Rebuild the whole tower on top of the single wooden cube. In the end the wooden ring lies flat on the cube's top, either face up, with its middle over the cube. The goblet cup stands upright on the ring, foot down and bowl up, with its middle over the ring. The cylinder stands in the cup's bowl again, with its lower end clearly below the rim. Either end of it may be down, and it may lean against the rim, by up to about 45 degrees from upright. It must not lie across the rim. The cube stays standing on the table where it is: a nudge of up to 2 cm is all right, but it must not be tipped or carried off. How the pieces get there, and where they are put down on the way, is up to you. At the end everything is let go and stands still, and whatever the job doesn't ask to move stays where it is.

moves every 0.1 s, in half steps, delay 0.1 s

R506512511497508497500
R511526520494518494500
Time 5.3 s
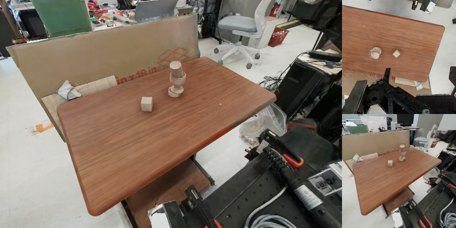C545 R494480305499600508433506426088e586413223

R518544536488530489500
R525558551483540487500
R528564560481546485500
R527564565479550486500
R525562564477550486500
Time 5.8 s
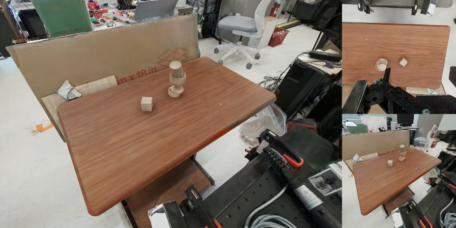C545 R497490311505600500420504440088e582414229

R521558560477550486500
R519558559475550489500
R516556558474552491500
R516556556473552494500
R516556556471552495500
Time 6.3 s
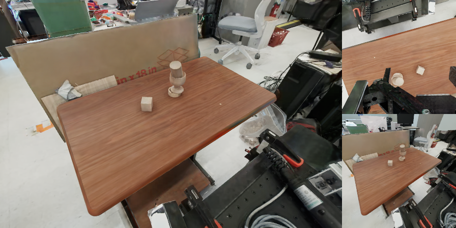C545 R503503322510598485406504466088e574416243

R516558556472552497500
R516558556472552497500
R515558558472552498500
R515556558473550500500
R515556558472550503500
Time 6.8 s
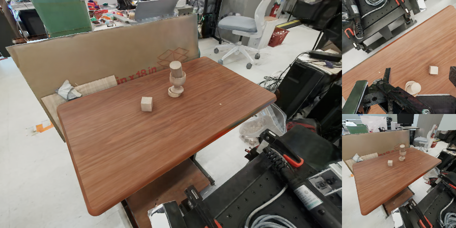C545 R508516332504594467400502496088e570422257

R515556558472550503500
R516556558472552505500
R515558558472552505500
R515556558473550507500
R515556558473550509500
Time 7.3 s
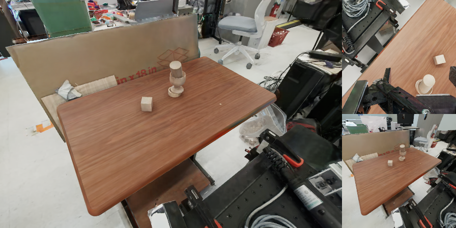C545 R512528342488588454404501526088e568429271

R515556558474550510500
R515556560474550510500
R516558562476550512500
R514560563477550514500
R509564562480552515500
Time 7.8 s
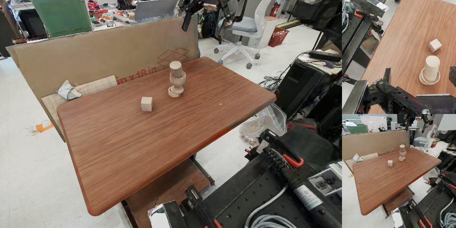C545 R516540351467579448416500554088e571437282

R506568563481552514500
R499570555484550516500
R492566547485546513500
R488554535489538512500
R484544522490530509500
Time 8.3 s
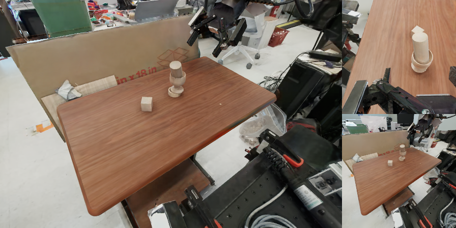C545 R518554360444569453435499576088e574445290

R480532511494522506500
R478524505493518504500
R482514502495514504500
R485512499496512501500
R487510498498510501500
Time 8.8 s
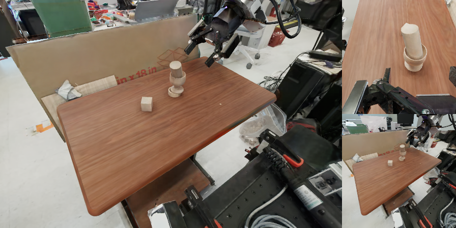C545 R515560362437565456443500582088e574449293

R488508495498508501500
R486508494498506501500
R486510494498506501500
R486510496
R491508497
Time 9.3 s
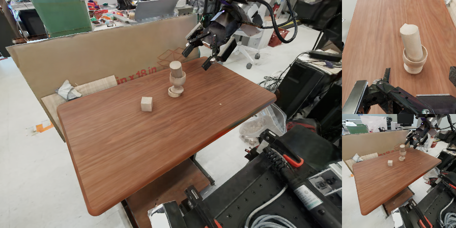C545 R513562361436564457444500583088e574449293

R493504498
R496502499
R496500501
R496500501
hold
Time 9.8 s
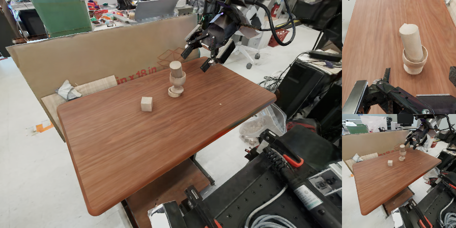C545 R513563361436564458445500583088e574450293

hold
R499496498
R499496498
R499494498
R501494497
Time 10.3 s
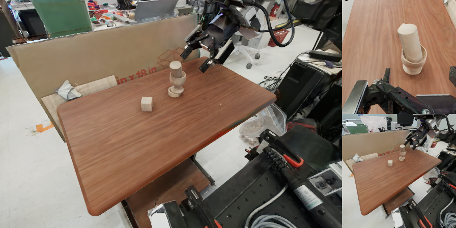C545 R512563361435564458446500584088e574450293

R501494497
R502496499
hold
hold
hold
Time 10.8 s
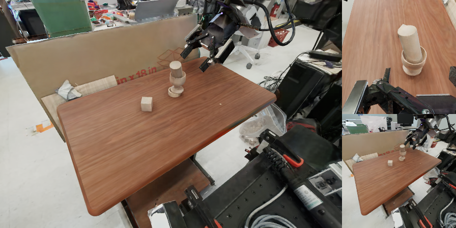C545 R512563361435564458446500584088e574449293

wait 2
R494506496
R489510493
R484514488
R479518486
R477518486
R477518486
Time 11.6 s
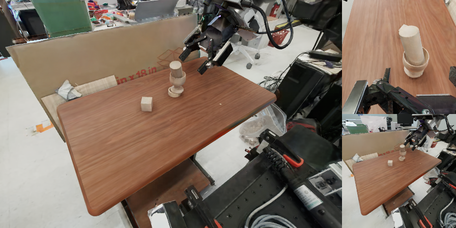C545 R510564359435564458446501584088e573449293

R479518488502498499495
R480518490502498499495
R480520490502498499491
R478520490501500502495
R484516495
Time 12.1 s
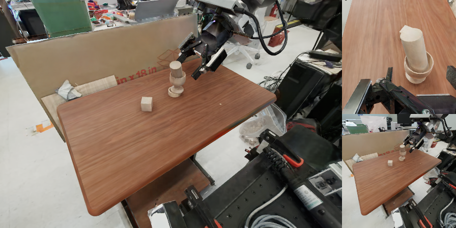C545 R507567356436565458446501584080e572449292

R486516494
R486516496
R486516496
R484518495503498501491
R482520495503498501491
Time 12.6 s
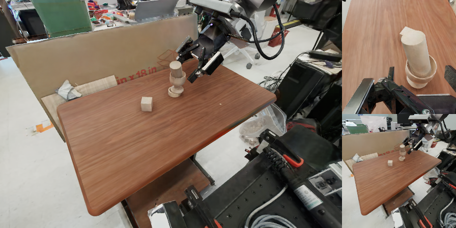C545 R505568355436564459447501585077e571449292

R482520495503498501493
R487516498
R490514501
R493510504
R495510504
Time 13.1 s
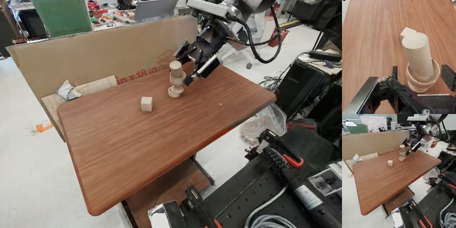C545 R504570353436565459447501585069e570449292

R495510504
R495510504
R495510504
R495508504
R496506506
R496502508
R498500507
R498500507
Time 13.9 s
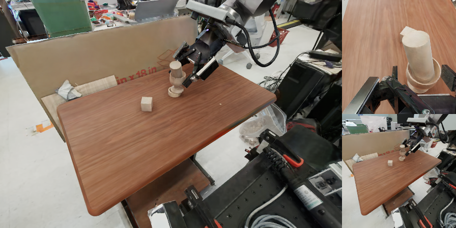C545 R503571353436564459446500584069e570450292

R499500504
R500500500
hold
hold
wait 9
R501498497498498501460
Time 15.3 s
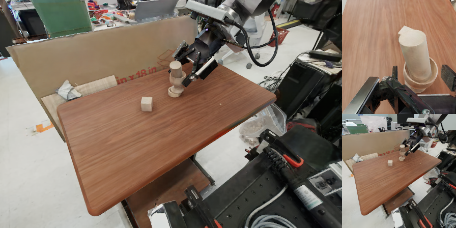C545 R503571354436565459446500584069e570451293

R501498497498498501460
R502498499500500500460
R503498501500500500460
R501498502500500500460
R501498502500500500460
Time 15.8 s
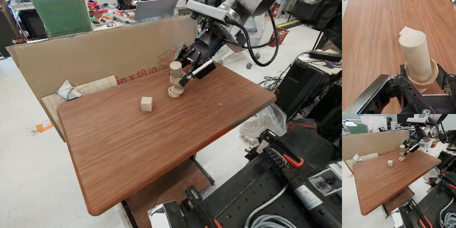C545 R503571354436564458446500584048e570451293

R501484502500500500460
R501468502
R505454488
R511444475
R522456445
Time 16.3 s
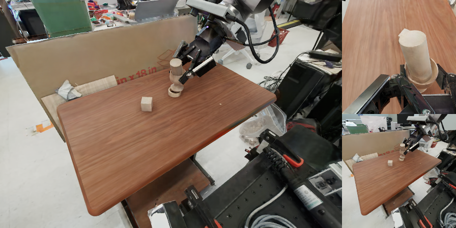C545 R503568354435564458446500584048e570449292

R533470418
R532482416
R536494409
R538502408
R538506410506504498490
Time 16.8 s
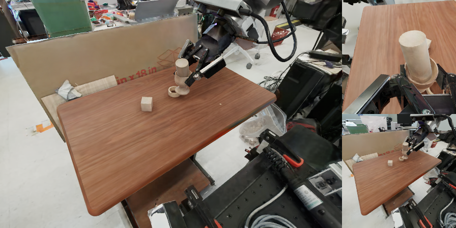C545 R507565344436563456445502583048e572442287

R536510415506504498490
R532510424506504498490
R528510436506504498490
R523514453506504500490
R517516467508504499490
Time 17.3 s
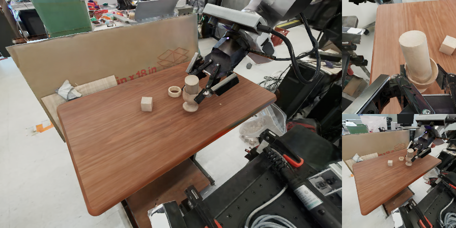C545 R511568331436563456445503583048e573437282

R512514479508502499490
R510514486506502498490
R507512489506502498490
R504512494506502498490
R504518494506502500490
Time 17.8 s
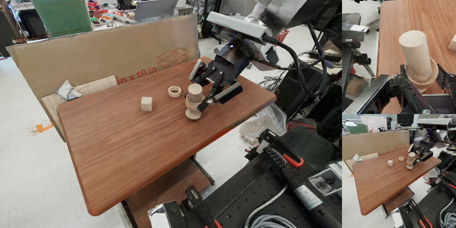C545 R513571327436563456445502583048e573437282

R503520497506502500490
R501522497
R501520497
R501516497
R499512498
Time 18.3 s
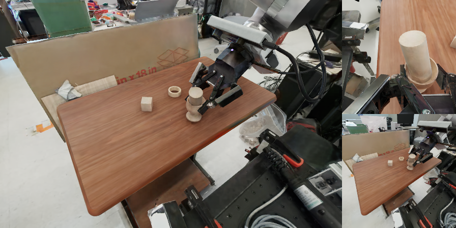C545 R514573327436563457445501583048e573437282

R500508500
R500508500
R499506498
R499504496
hold
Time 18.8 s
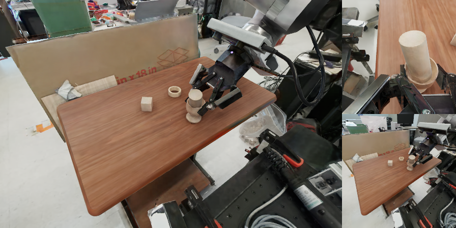C545 R514575327436564458445500584048e573437283

hold
hold
hold
hold
hold
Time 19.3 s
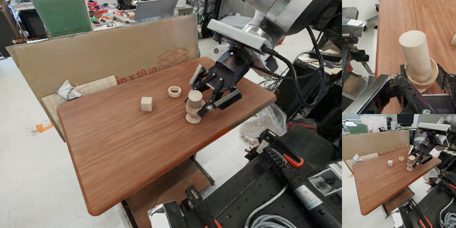C545 R513575327436564458446500584048e573437283

hold
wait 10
R500500500498500501526
R500500500498500501526
R500498500498500501526
R500498500498500501519
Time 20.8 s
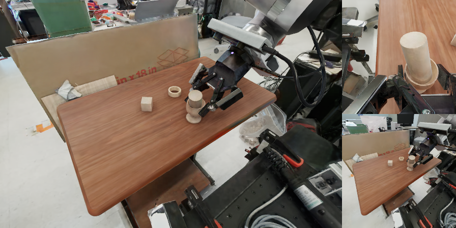C545 R514574327436564459446500584059e573437282

R511488507498500501510
R521478514
R533464529
R542454539
R533460559
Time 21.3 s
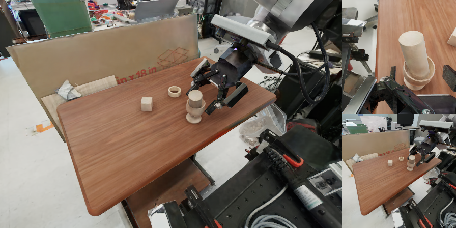C545 R516572329435564460446499584073e574436282

R521470573
R498490585
R481508590494498496500
R475524579492498496500
R471536574492496496500
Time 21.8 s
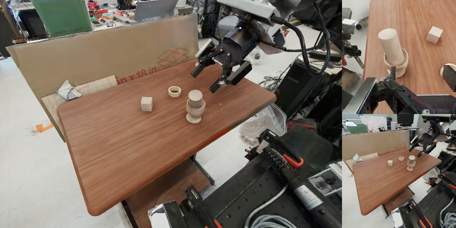C545 R518565342434565462447497585073e576437283

R469542567492496496500
R470540562492496496500
R477534545492496496500
R481530538493496498500
R483526533493496498500
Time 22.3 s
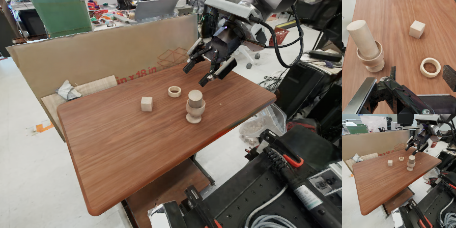C545 R513569352434565461447497585073e574445290

R485524532495496497500
R486522528494496496500
R487522525494496496500
R488522521492496496500
R489522518492498496500
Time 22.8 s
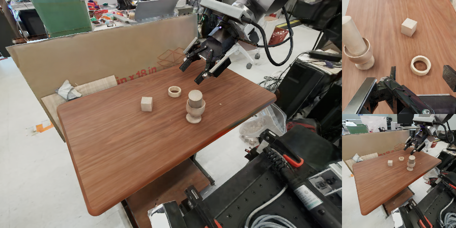C545 R511570357434564461447497585073e573449293

R489522518494498496500
R491522518494496496500
R492520513495496497500
R494520508495496497500
R497518503494498496500
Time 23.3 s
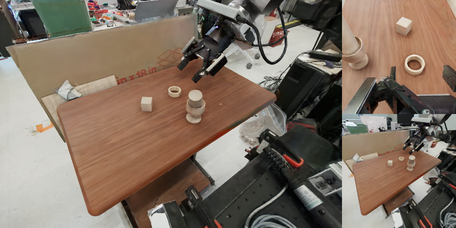C545 R509571359434564461447497585073e573452294

R499518503494498496500
R498516501494498496500
R498516501494496496500
R498514501495496497500
R499512503
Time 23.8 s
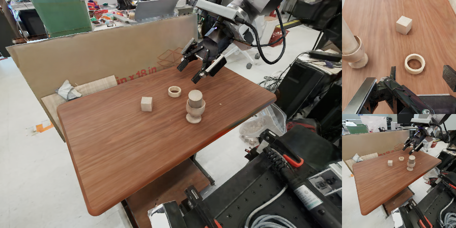C545 R509572359435565460446499584073e572453295

R499508503
hold
hold
R502496499
R502496499
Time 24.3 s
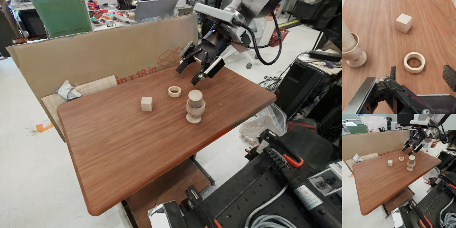C545 R509573360436564458446500584073e572455296

R504496499
R503496497
R503498497
R503498497
R503498497
R501496497
R501496497
R501496497
R501496497
R501498497
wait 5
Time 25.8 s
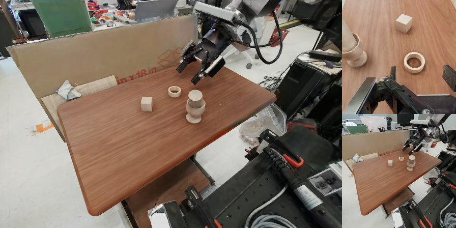C545 R509573360436564458446500584073e572455296

hold
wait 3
R493506498
R487512494
R482516491
R480520490
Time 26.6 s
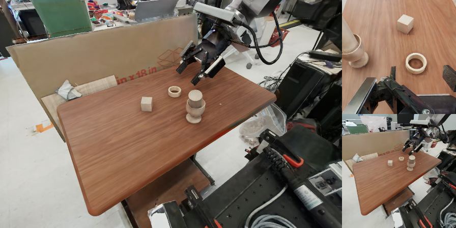C545 R509573359436564457445501584073e572455296

R477524493
R478526497
R476526497
R475526500
R473526500503506503494
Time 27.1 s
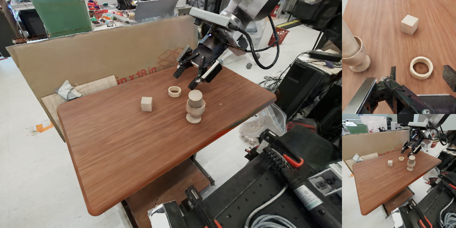C545 R507575356437565456444502583073e570455295

R471528501503506503494
R474524504503504503495
R475524506504504505500
R475524506504504505500
R477524507504504505500
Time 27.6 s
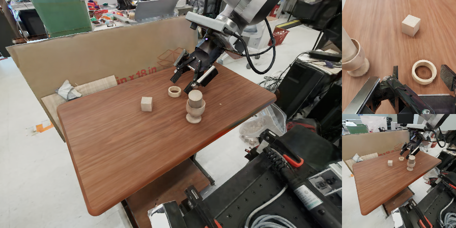C545 R504578353438565456444503583067e569455295

R477526505504504505494
R475526506504504505494
R475526506504504505495
R478522509504504505500
R480520511503504503500
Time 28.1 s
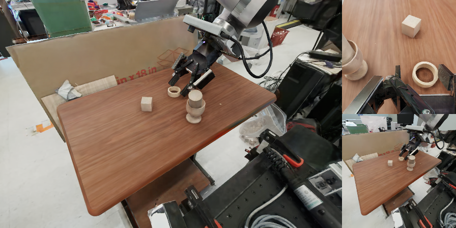C545 R503579352438565456444502583061e568455295

R482520510503504503500
R485520511503504503500
R485520511503504503500
R485520511503504503500
R486518509
R490510507
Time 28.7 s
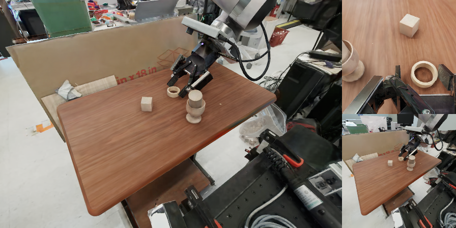C545 R501581353437565458445501584061e568456296

R494502508
R497496509
R499494509
R500496506
hold
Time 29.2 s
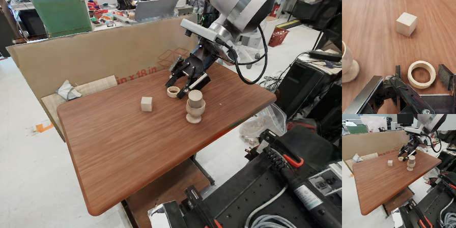C545 R500582353436565459446500584061e568457296

hold
hold
hold
hold
R499496498
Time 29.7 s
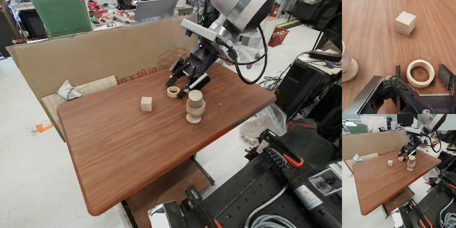C545 R500582354436565459446500584061e568457296

R499496498
R499496498
R501498497
R501498497
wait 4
R502500499500500500460
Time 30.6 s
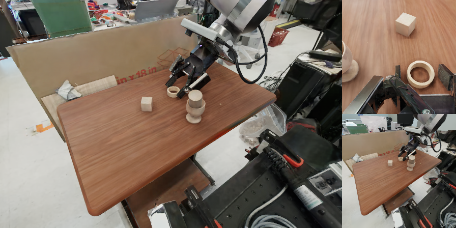C545 R500582354436564459446500584061e568457296

R502500499500500500460
R502500499500500500460
R501500497500500500460
R499498498500500500460
R499498498500500500460
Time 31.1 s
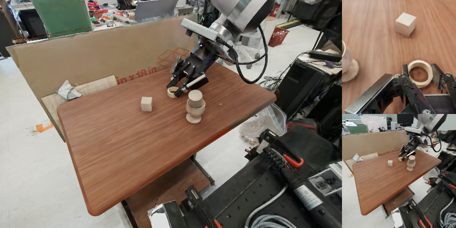C545 R500582354436564459446500584040e568457296

R499484498500500500460
R499470498
R497446497
R496424493
R480420477
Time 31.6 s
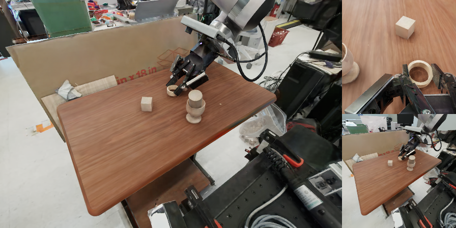C545 R500580354435564458446500584040e568457296

R465428457
R450448434
R439466421
R440480425500504494490
R445490434502506493490
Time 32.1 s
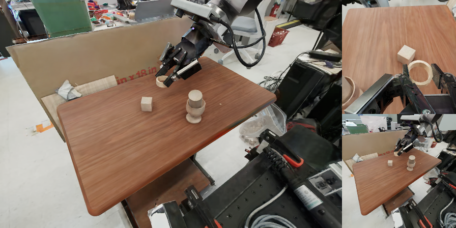C545 R491568347435562456444500583040e567449291

R455496445503506495490
R464498455503508495490
R483498472503508495490
R491506480503508495490
R495512485503508495490
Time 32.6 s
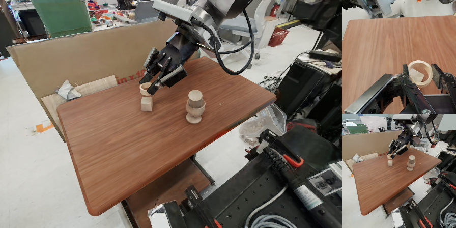C545 R482568339436562455443500582040e564446288

R496514489503506495490
R495516491504506494490
R496520495505506496490
R495520497505506496490
R497524497503506497490
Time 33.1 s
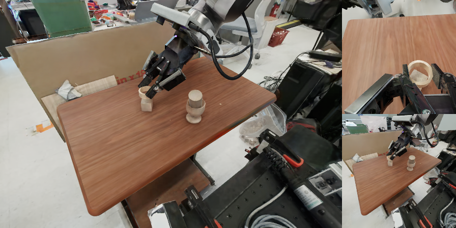C545 R482570337436563456444501583040e563446287

R497526499503504497490
R498528501504504499490
R496522501506504498490
R497518503506504498490
R495512504506504498490
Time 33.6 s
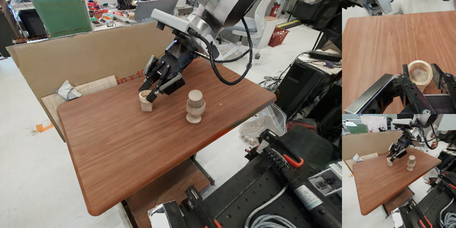C545 R482572336436563456445502583040e563447288

R495510504506504498490
R495510504506504498490
R495510504506504498490
R498508501
R499506498
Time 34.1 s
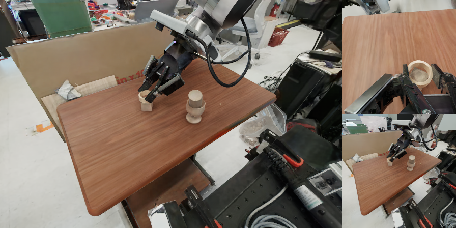C545 R481573337436564457446501584040e562447288

R504502499
R504500501
R504498501
R504496501
R504496501
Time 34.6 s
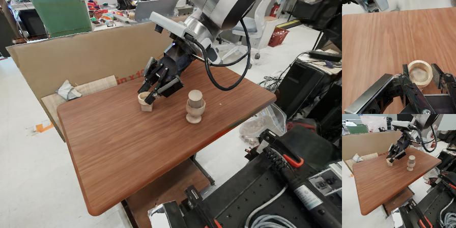C545 R481574337436564459446500584040e562447288

R502496499
R502496499
R501496497
R501496497
R501496497
R499496498
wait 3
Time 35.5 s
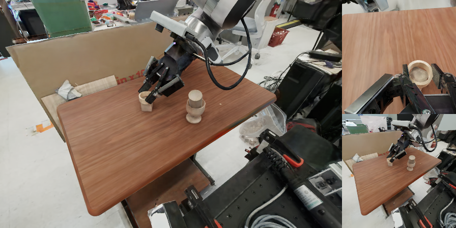C545 R481574337436565459446500584040e562447288

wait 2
R502500499498500501533
R500500500498500501533
R500498500498500501533
R500498500498500501526
R511488507498500501517
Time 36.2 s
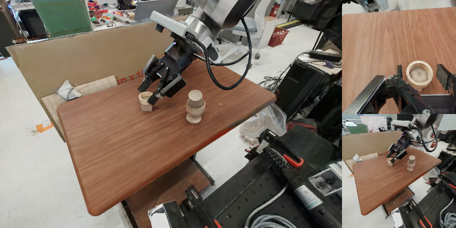C545 R481574337436565459446500584061e562447287

R521478514500500500507
R541456529
R559438540
R577434536
R588440531
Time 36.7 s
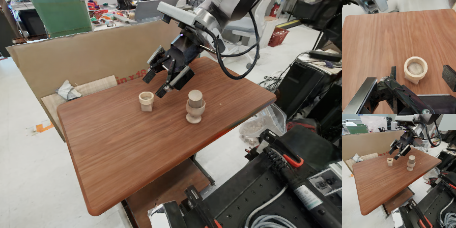C545 R486568340435564459447500585072e564445286

R573458517
R576478495
R581494478
R589502469
R595506463499496498508
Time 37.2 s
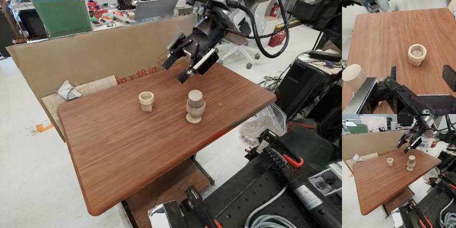C545 R500561344434564460448500585072e570440284

R598506460500496500508
R583504463502496499506
R578506462
R576508461501494497500
R556520457501494497500
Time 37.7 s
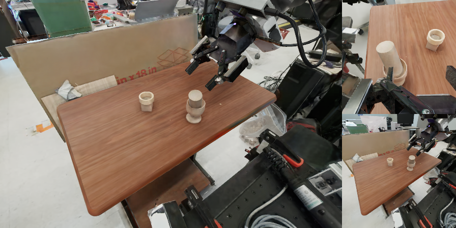C545 R515563338434563459448500585081e575436282

R538530454
R512536458
R495538466
R485534480505498496500
R477532488506500498500
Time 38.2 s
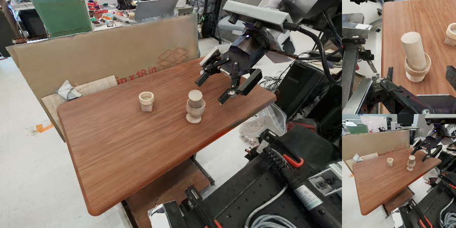C545 R521567330435562457446502584081e576435281

R475532493506500498500
R478532497
R484530501
R484530503506500498492
R484530503506500498492
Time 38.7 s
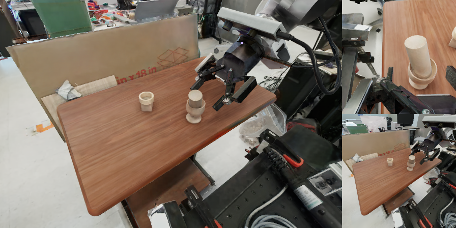C545 R517569327435563457446501584080e575435280

R484530503506500498494
R484532501
R482532502
R482532502
R485528505
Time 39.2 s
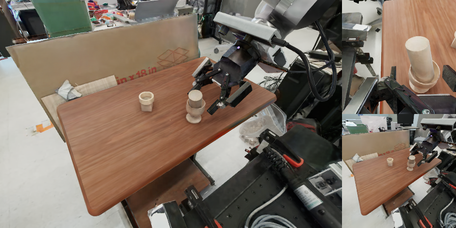C545 R515571326435563458446501584073e574435281

R490526507
R493522511
R495520510
R495520510
R495520510
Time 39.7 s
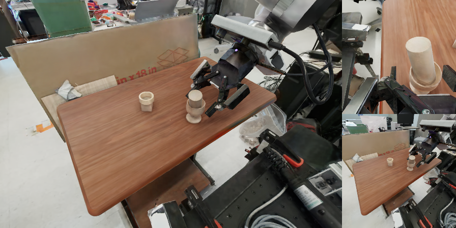C545 R515572325435563458446501584073e574436281

R494516508
R496512508
R496506508
R499500509
R501498508
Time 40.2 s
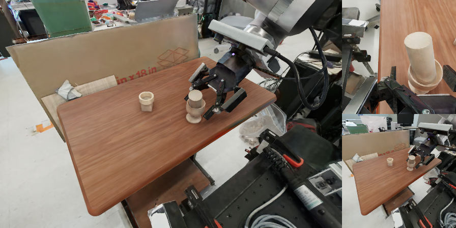C545 R514575326436565459446500584073e573437282

R500496506
hold
hold
R499498496
R501500496
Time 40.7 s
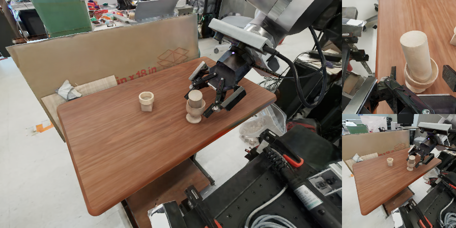C545 R514574327435564459446499584073e574437282

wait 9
R501498497497500499460
R502498499497500499460
R502498499499500498460
R503498501499500498460
R503498501499500498460
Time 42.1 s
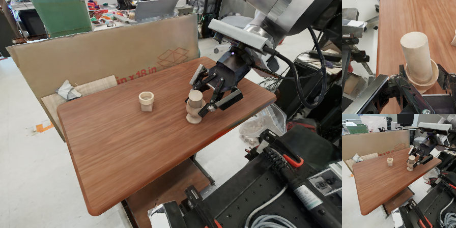C545 R514574326435564459446500584049e573437282

R503498501499500498460
R503482501499500498460
R503468501499500498460
R500438500
R498412501
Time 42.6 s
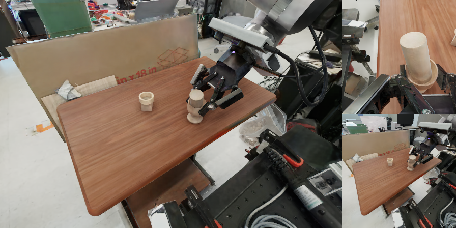C545 R514574327435564458446500584048e574437282

R482404504
R468408504
R444432508
R421456510
R410474514
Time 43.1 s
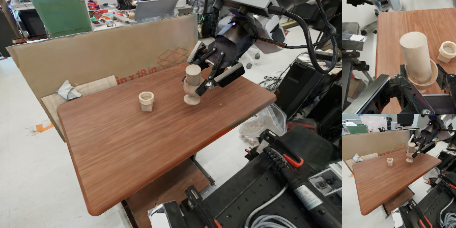C545 R510559329435564459446500584048e574431276

R402486521
R398494530
R400502536
R405510537
R413514536
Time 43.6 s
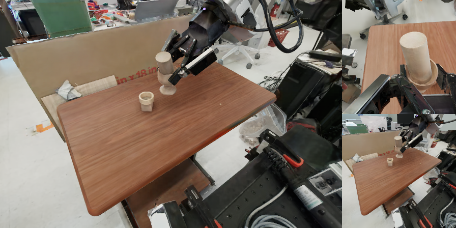C545 R494554332437564457444501583048e570433276

R424516533
R443514527
R455522523
R462526520
R468526517
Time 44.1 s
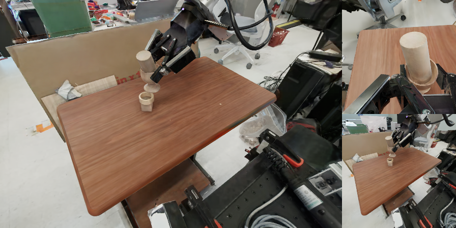C545 R485556335437564456444501583048e566437280

R471528514
R473526513
R475524512
R476524510
R476524510503504503490
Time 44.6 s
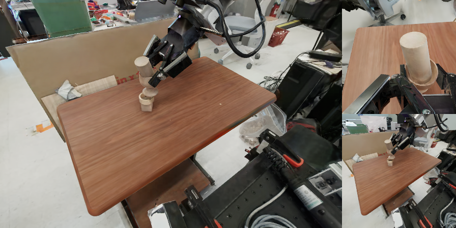C545 R484560335437564456444502583048e565439282

R478522509503504503490
R478518509503504503490
R478514509505504503490
R478510509505504503490
R478506509505504503490
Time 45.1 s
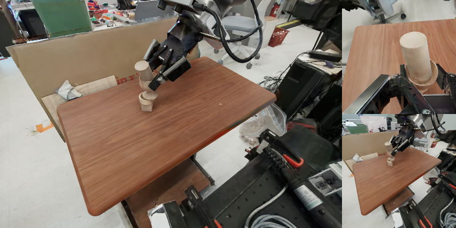C545 R484562336437564456444503583048e564441283

R480506509506504504490
R480506509505504503490
R483506505
R489506504
R494504502
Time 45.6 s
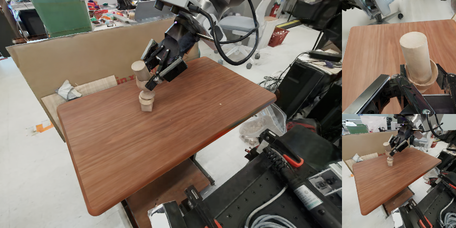C545 R481562336436565458446501584048e564441283

hold
hold
hold
hold
hold
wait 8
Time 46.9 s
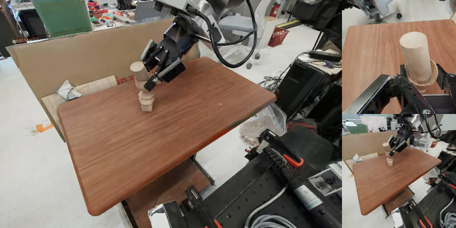C545 R481563337436565459446500584048e563441283

R501498497498500501526
R501498497498500501526
R501498497498500501526
R501498497498500501519
R512486505498500501515
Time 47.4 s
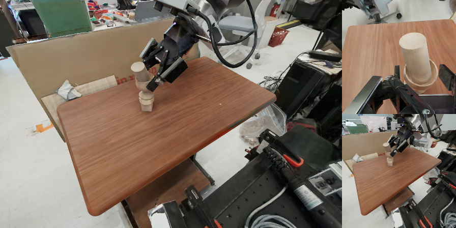C545 R481563337436565459446500584068e564441283

R521476512498500501506
R541452525500500500510
R557432534500498500505
R566418536500498500510
R567414533499498498505
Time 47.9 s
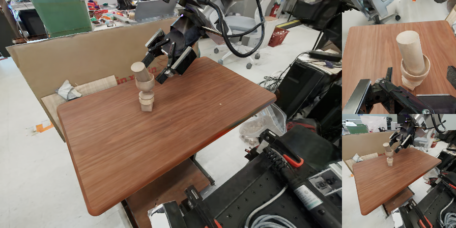C545 R485558341434563459447499585083e566440283

R555426522
R544440513498498494500
R528462502498498492500
R515480495498498492500
R510494493498498492500
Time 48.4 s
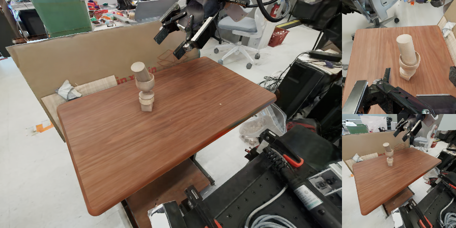C545 R493546347433562460447498585088e571436280

R508498493498498492500
R508500493498498492500
R508500493498498492500
R504498494498498494500
R503496497
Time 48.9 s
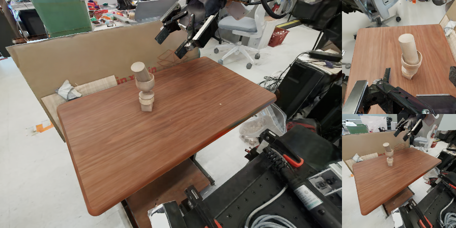C545 R494546346435563459446499584088e571435280

R501496497
hold
hold
hold
hold
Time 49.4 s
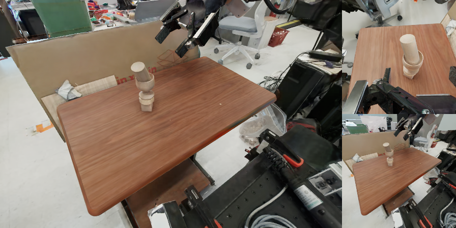C545 R495545346436564458446500584088e571435280

hold
hold
hold
hold
hold
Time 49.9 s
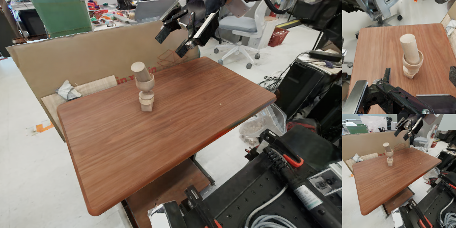C545 R495545346436564458446500584088e571435280

hold
hold
hold
hold
hold
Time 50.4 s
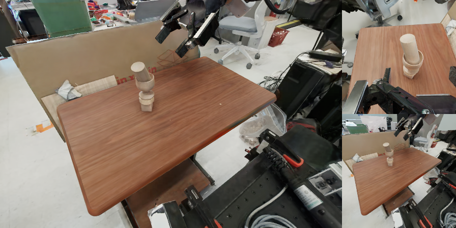C545 R495545346436564458446500584088e571435280

hold
hold
hold
hold
hold
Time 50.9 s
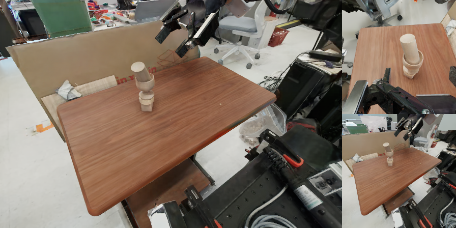C545 R495545346436564458446500584088e571435280

done
